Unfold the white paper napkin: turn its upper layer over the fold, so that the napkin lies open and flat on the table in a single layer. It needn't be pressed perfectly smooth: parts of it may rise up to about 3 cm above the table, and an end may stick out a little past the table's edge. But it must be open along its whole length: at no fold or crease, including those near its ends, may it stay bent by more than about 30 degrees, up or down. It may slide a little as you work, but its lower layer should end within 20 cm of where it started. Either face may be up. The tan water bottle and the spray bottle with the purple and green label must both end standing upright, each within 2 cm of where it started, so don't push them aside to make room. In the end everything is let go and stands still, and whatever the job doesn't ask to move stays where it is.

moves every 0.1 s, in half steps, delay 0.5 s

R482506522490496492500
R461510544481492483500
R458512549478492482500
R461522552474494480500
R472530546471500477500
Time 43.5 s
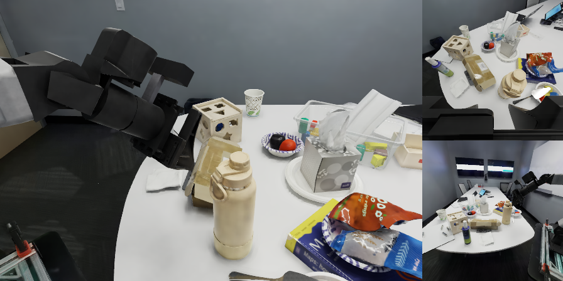C532 R485573349551566555573501431073

R481528540473502477500
R472532546473498475500
R474530548472500473500
R482526544475500474500
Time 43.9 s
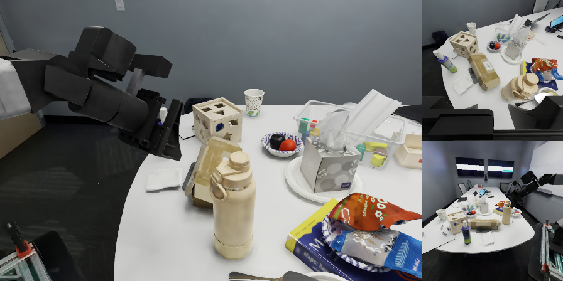C532 R477573357552566555578490438073

R477530549473498475500
R477534549472498473500
R480532544474498472500
R474540548472496473495
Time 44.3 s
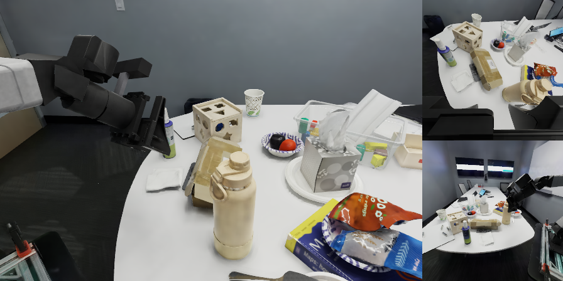C532 R471578365556567549579475444073

R476544547470496473495
R479540549472496473500
R477548549472494473500
R478552547470494473500
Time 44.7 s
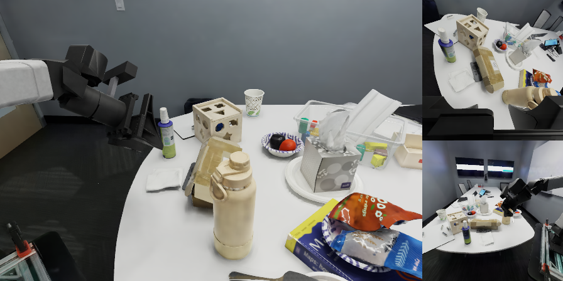C532 R464583375562565543577457453073

R479554549472494473500
R479560551472492473494
R479564549470492473494
R479564551470492473500
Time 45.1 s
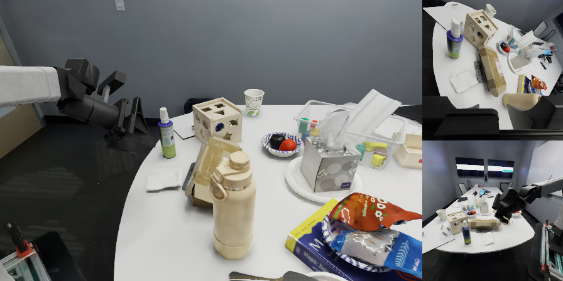C532 R459589384568563538573443463067

R487546537478494480505
R488548533478494480500
R488552533476494478500
R486562543475492476500
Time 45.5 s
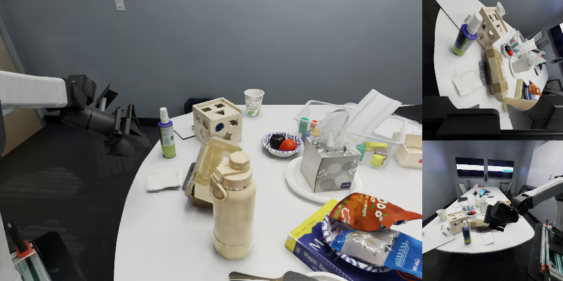C532 R455598393573559534568431474057

R485562529474492480500
R487558519474494482494
R491544518479496484494
R494536520481496483500
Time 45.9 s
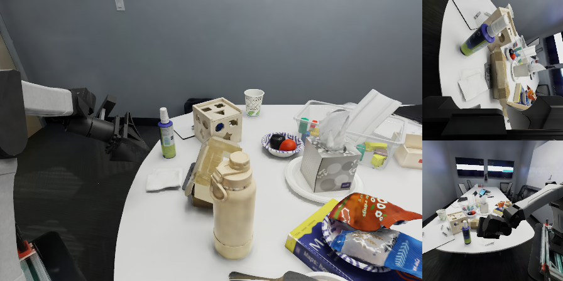C532 R452604400576556532563425482061

R494538511481496485505
R494540503479496488500
R496538499479496488500
R498534498482496489500
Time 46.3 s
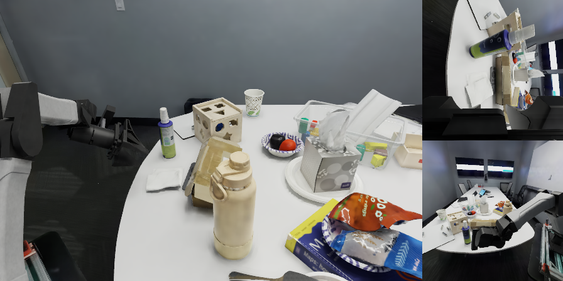C532 R449613407579553530558419491056

R498532498482498489500
R496532499484498491500
R494532501484498491500
R495530493484498491500
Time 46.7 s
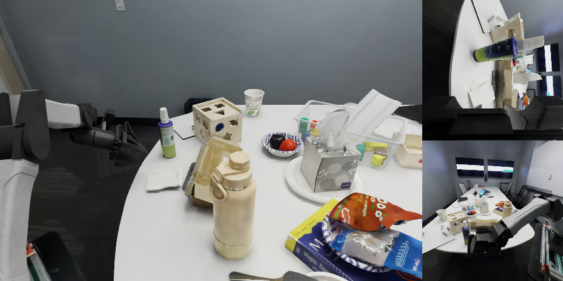C532 R448616411581550530554416495055

R498528490484498493500
R500524488485498495500
R500522488487498494500
R500522488487498494500
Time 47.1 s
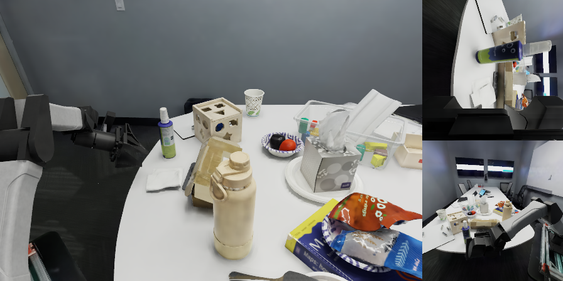C532 R448618413582549529552415497055

R500522488487500494500
R500522488489500496500
R500518490491500498500
R499506494
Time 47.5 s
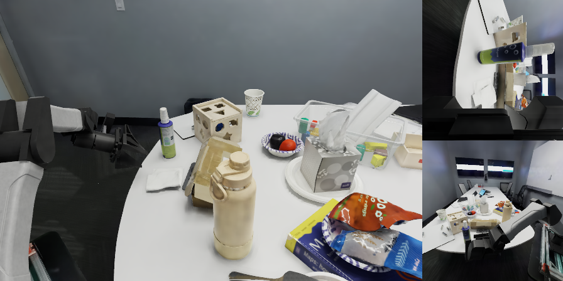C532 R447619413582548529551414498055

hold
hold
hold
R502504500
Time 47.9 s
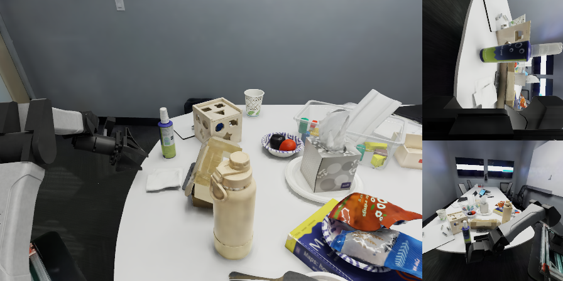C532 R448622412583548527549413503055

R502510502502498500500
R502510502
R502516502502496502500
R505514505505496503500
R503510507507496503500
R504506509509496502500
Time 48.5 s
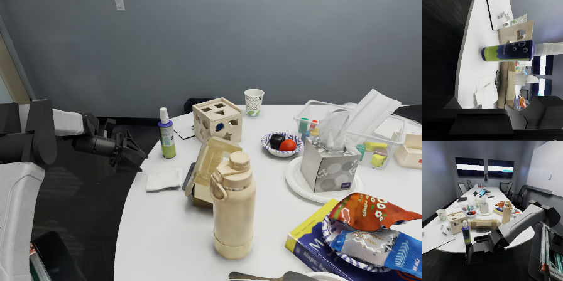C532 R447622412583548527549413503055

R504504511509496504500
R504500511509496504500
R505500513509496506500
R505502513511494506500
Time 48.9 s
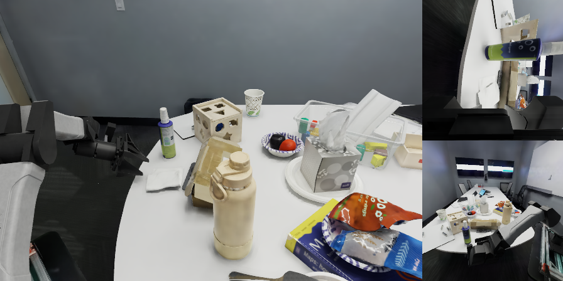C532 R448625411583548527548413506055

R503498514511496506500
R500498512509496506500
R499494516512498508500
R501496516512498508500
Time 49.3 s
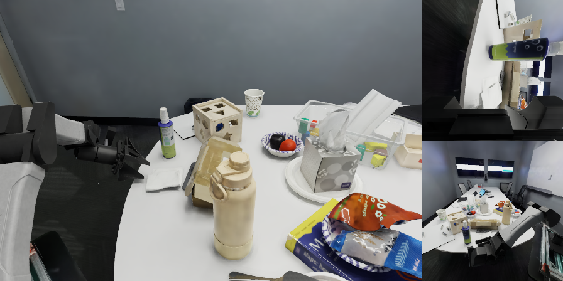C532 R448628411583547529548412506055

R500502512509498506500
R500508510507498507500
R501508508505498507500
R501512506505498505500
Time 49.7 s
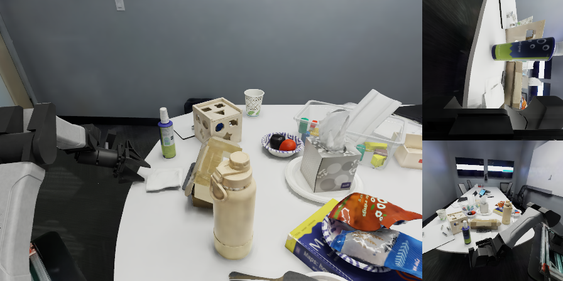C532 R448630411583547530547412506055

R501518506503498506500
R501520504503498506500
R503520504503498506500
R502520502501498506500
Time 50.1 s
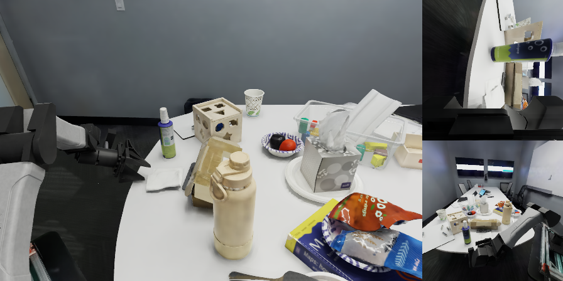C532 R448630412583546532548412504055

R500500500500500500500
hold
hold
R504502499
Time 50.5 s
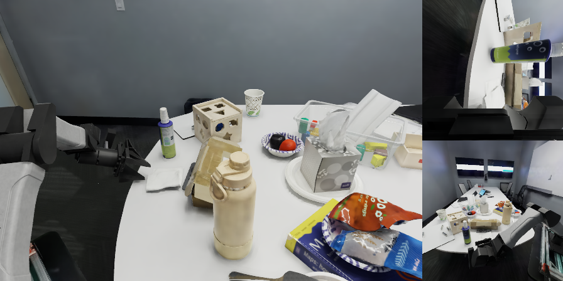C532 R448630412583546533547412504055

R514498501501502504500
R523496504501502508500
R527496505501500508500
R534494506503500507500
R536484505503502507500
R527474505503500507500
R519460503503498507500
R511448502503496507500
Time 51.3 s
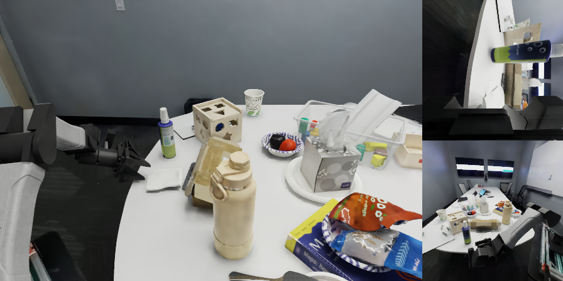C532 R448630412583546533547412504055

R503448504505496505500
R501454506505498505500
R501466506505498505500
R503476504503498506500
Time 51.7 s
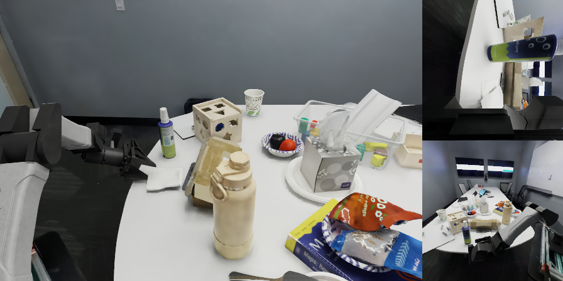C532 R453630412583547530548412504055

R501476506505498505500
R501476508507498505500
R501476508507498505500
R503480506505498503500
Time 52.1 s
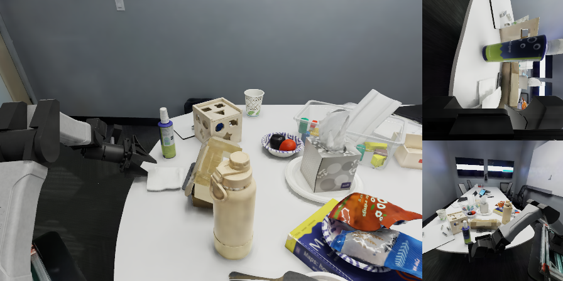C532 R453627412583547531548412505055

R502490502
hold
R500510498
R498510498
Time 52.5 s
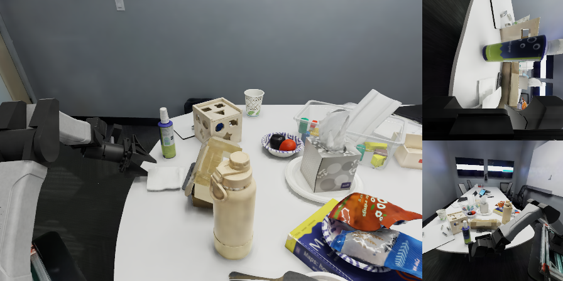C532 R453626412582548531549413504055

R498506500
R498506500
R498506500
R498506500
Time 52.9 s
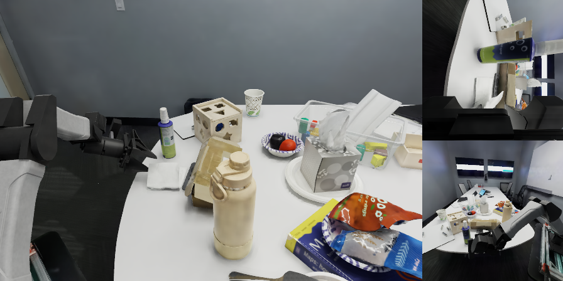C532 R454623412581548533550414503055

R498506500
R500506500
R500506500
R500506500
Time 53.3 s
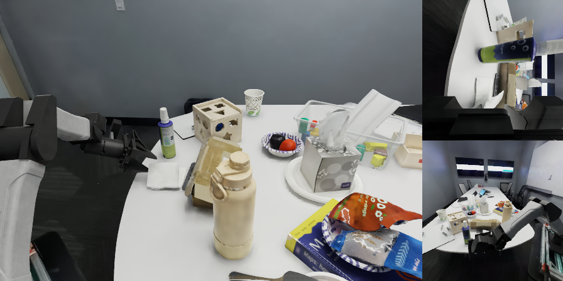C532 R454623413581548533550414503055

R500506500
R500506500
R500506500
R500506500
R500504500
R500504500
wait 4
R503508507506506501500
R507520513511510504500
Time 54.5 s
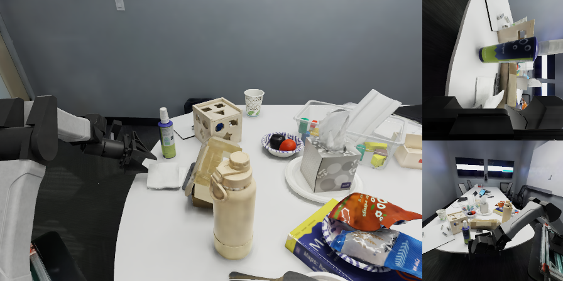C532 R454624412581549533550414504055

R511526516511512504500
R516526511511512504500
R522516508507510503500
R526508509504508501500
R524500510511508504500
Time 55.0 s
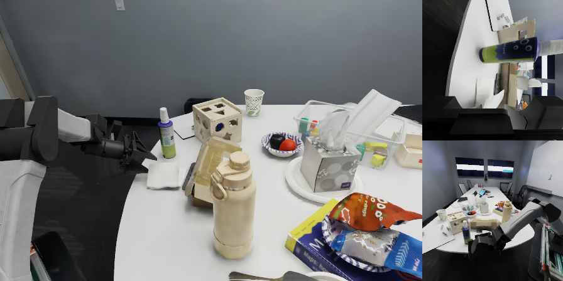C532 R454625414581548533551414501055

R521496504515510505500
R514494497526516509500
R505492495537520513500
R500490490544524518500
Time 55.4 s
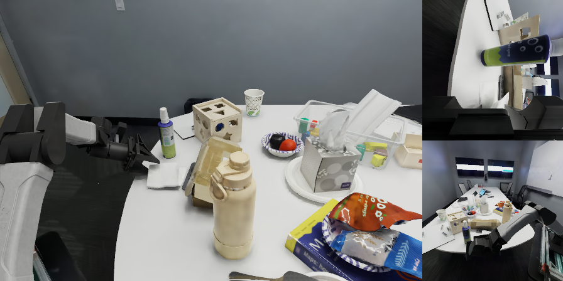C532 R456629416582548531552415496055

R497484486548526519500
R497480484551526523500
R497474482551528523500
R498466480551528523500
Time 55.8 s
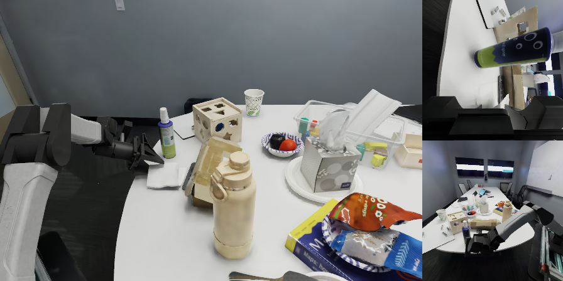C532 R458630416583548530553417486055

R500456480553530521500
R501454475553532521500
R501452475554532518500
R501458471552532519500
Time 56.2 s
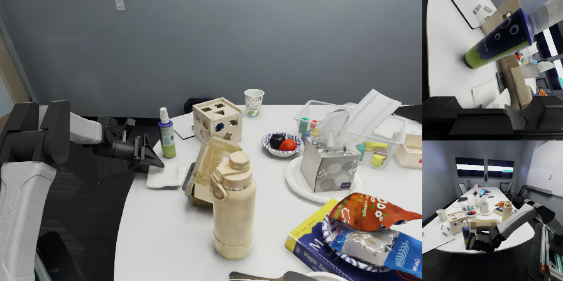C532 R458630414583547529555424465055

R500464467550534517500
R500468467552534517500
R500470465552536517500
R498470458550536515500
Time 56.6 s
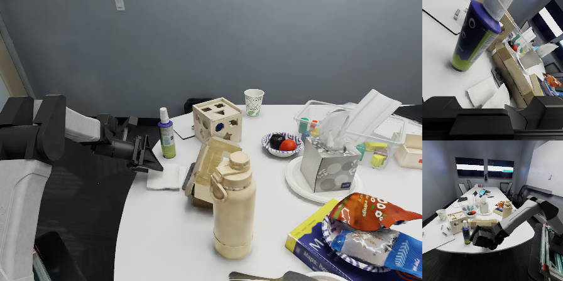C532 R458628410583548528554442439055

R498470458551536513500
R499474453549536511500
R499478449549536509500
R494482448544534506500
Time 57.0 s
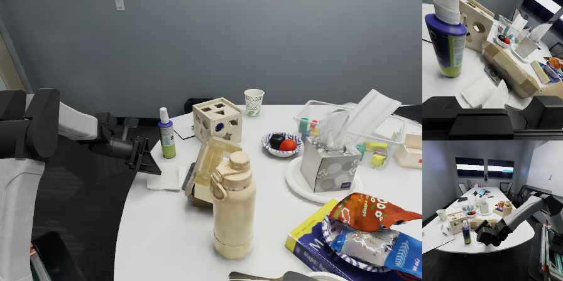C532 R458627406584549525547461421055

R491484443539532503500
R492486445528528499500
R489486451521522494500
R488486459515516493500
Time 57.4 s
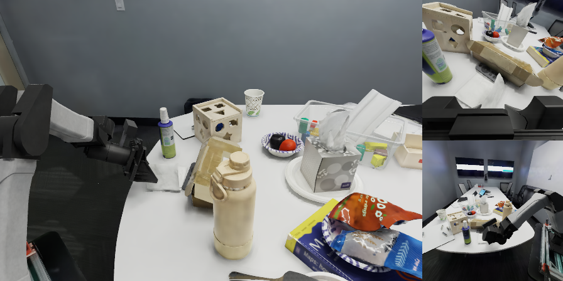C532 R457627399584549522535481408055

R492482469511512494500
R495484472509506494500
R498484478507502495500
R496488478507500493500
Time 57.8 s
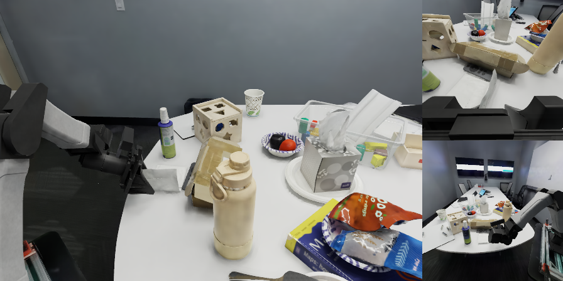C532 R456629391587548516521493402055

R495486487509498494500
R495482493511496494500
R495482495511496494500
R496480499511496494500
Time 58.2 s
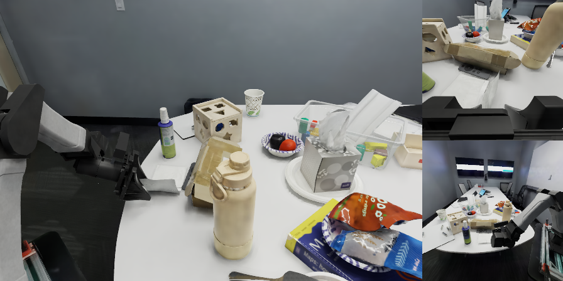C532 R455631387588546513517494402055

R496474503511498496500
R497472505509498496500
R499470504509500496500
R498470502507500497500
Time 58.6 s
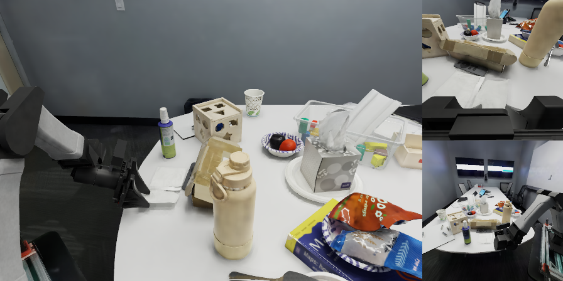C532 R454634384589544514518494402055

R498470502507498497500
R498472502506498499500
R498474502506500499500
R500484502
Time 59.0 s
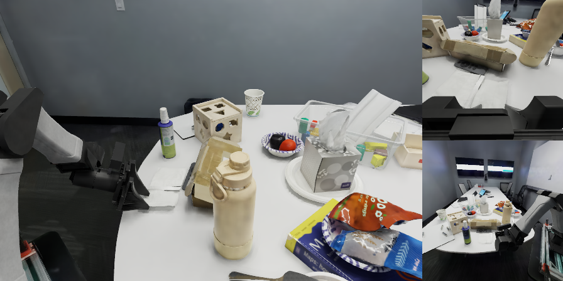C532 R454634384589543515519495402055

R500496498
R499502496
R499502496
R499502496
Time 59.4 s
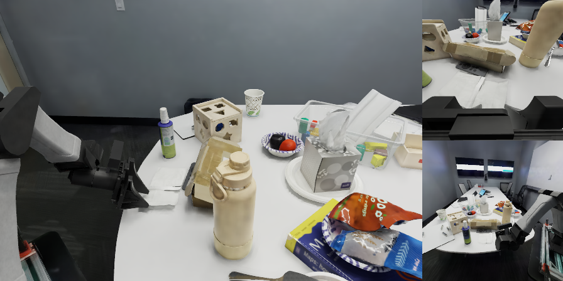C532 R454632384589542516519497402055

hold
hold
hold
R482484501500490500509
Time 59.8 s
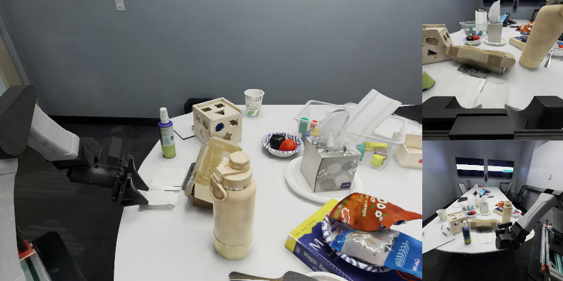C532 R454630385589541517519498402055

R463468499500482500509
R448448492502474500510
R441436491502468502505
R444430484502468502509
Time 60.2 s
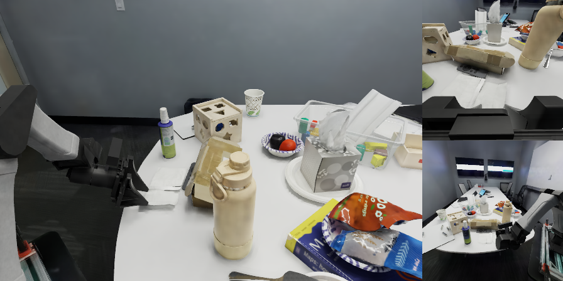C532 R454630384590542516519497402055

R447432477500468502505
R464460484496478503500
R480488494494486503500
R494510499492492501500
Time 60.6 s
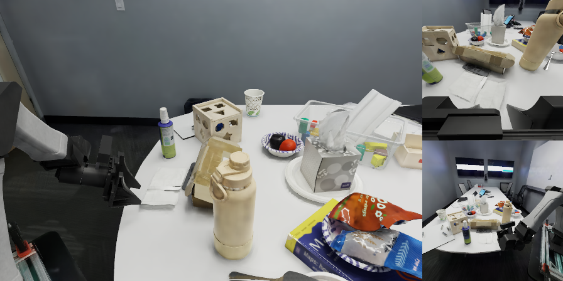C532 R447624382587541526530498404068

R498520498492494501500
R498518498493496503500
R500518498494498503500
R498514500
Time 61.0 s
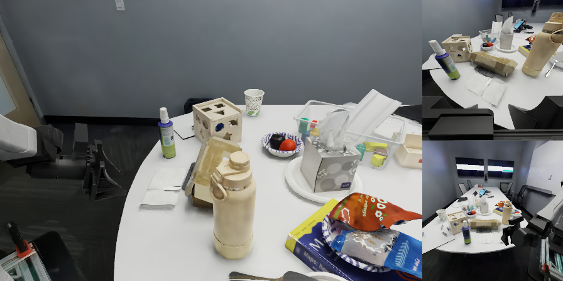C532 R440613380584539538541501409073

R500512500
R500512500
R502510500
R502506498
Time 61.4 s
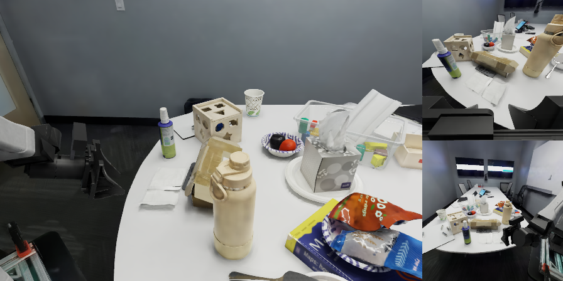C532 R440613380583540539542499409073

hold
hold
hold
R518502501495488505493
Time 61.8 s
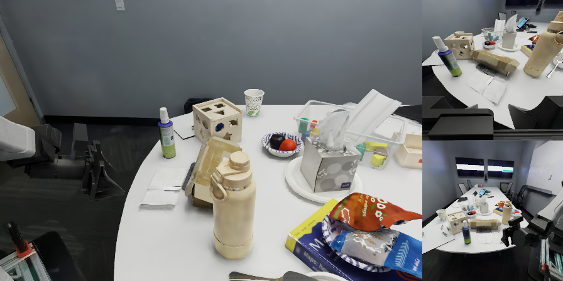C532 R439615380582541539543498410073

R537502503488474512493
R548502507485462517488
R543484522490454520500
R528478540494446523487
R518484539492442524500
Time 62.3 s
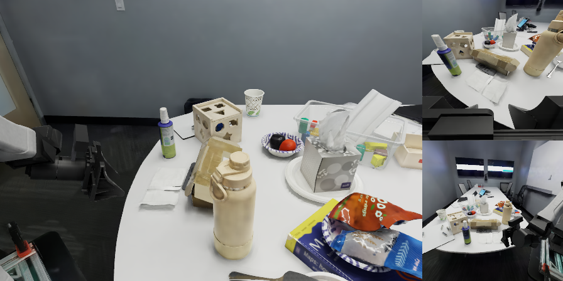C532 R440615380582542539544498410072

R516494534488440523487
R513502526486440521500
R510506522486440521487
R508504523488440521500
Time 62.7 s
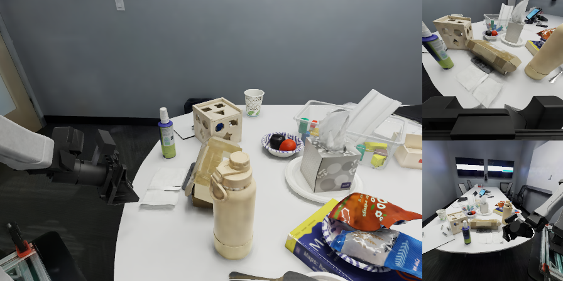C532 R449620377574554542553492416055

R509508525489446518489
R509514527489450518500
R504528522492462512500
R501532514495474507500
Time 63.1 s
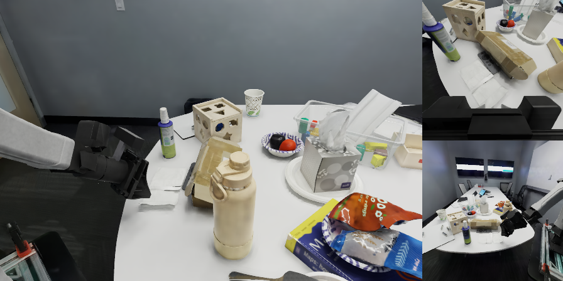C532 R456622378552568552574494433041

R498526513498484502500
R499518516504490499500
R501516516506494499500
R502514512506498497500
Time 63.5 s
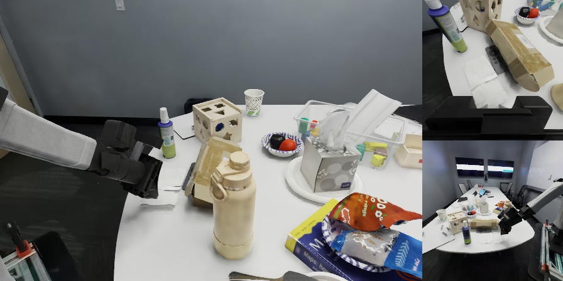C532 R460626380534575556586499449028

R503514507
R503512507
R503512507
R503514507
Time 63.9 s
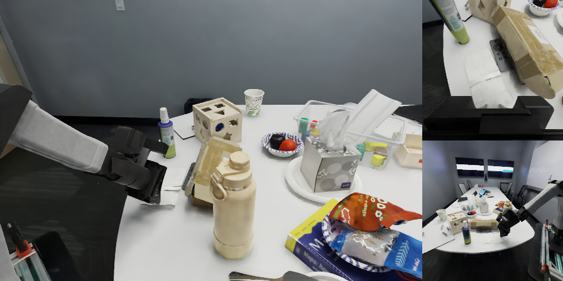C532 R459631380529577557589500454028

R503512506
R503506506
R503498507
R503496507
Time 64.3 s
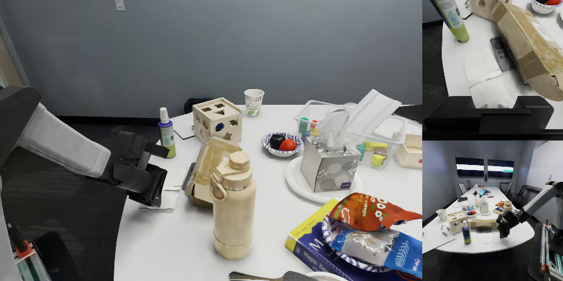C532 R459634380529577557589500455028

R503496506
R503496504
hold
hold
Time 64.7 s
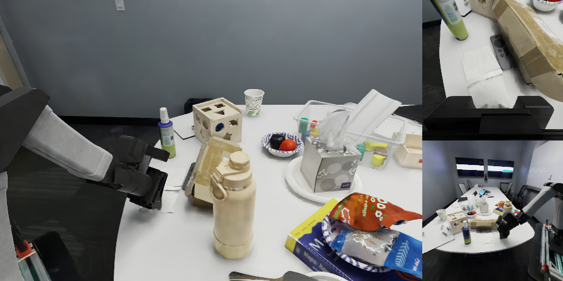C532 R459636381529577557589500455028

hold
R498474498500498500512
R497448496500498500512
R491418483500500500523
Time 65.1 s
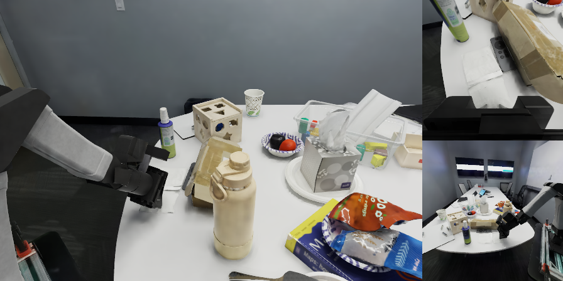C532 R459636381530576558589500455028

R488390478502500500516
R478378461504500499526
R469384443502500502514
R472426448498500502509
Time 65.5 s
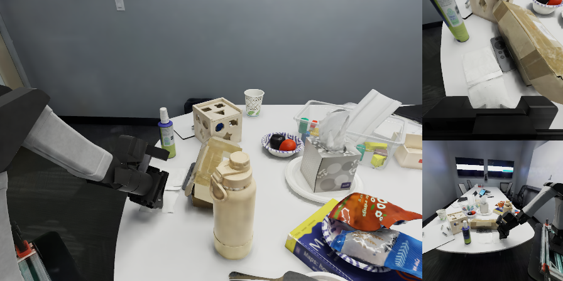C532 R459636381529576558589500455038

R476470460493500503500
R482508469489502504500
R487518472487502505500
R490514479491502504500
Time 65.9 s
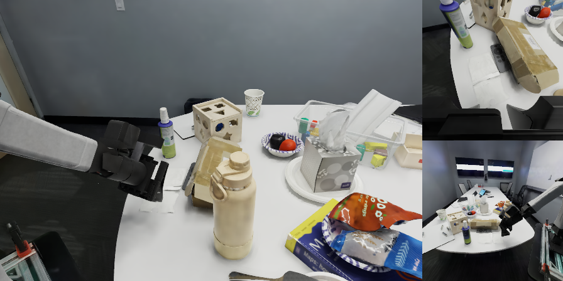C532 R458618376530574561589500455076

R493508485493502503500
R494506489
R497502493
hold
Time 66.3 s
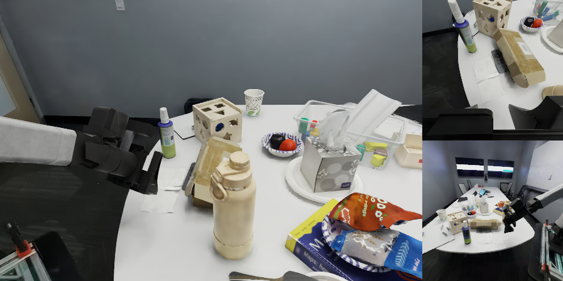C532 R456613373530573561590500456074

hold
R500496502
R500496502
R500496502
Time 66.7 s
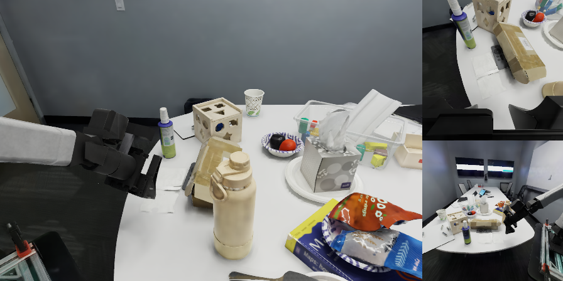C532 R455615371529576558590500456074

R500496502
R500496502
R500496502
R500496502
R500496502
R500496502
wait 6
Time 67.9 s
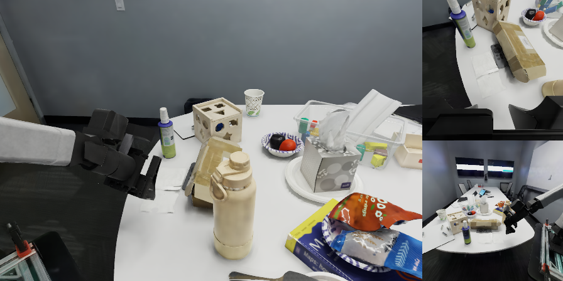C532 R455615371529576558589500455074

hold
hold
hold
hold
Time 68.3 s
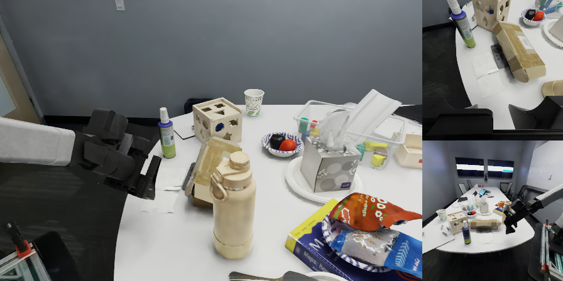C532 R455615371529576558589500455074

hold
hold
hold
hold
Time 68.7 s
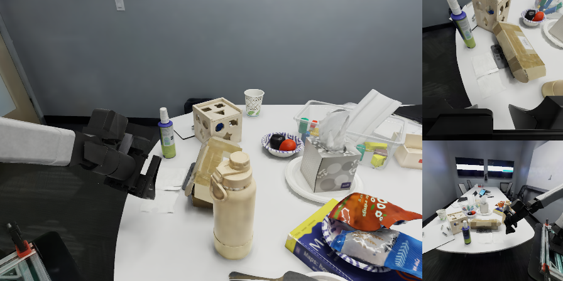C532 R455614371529576558589500455074

done
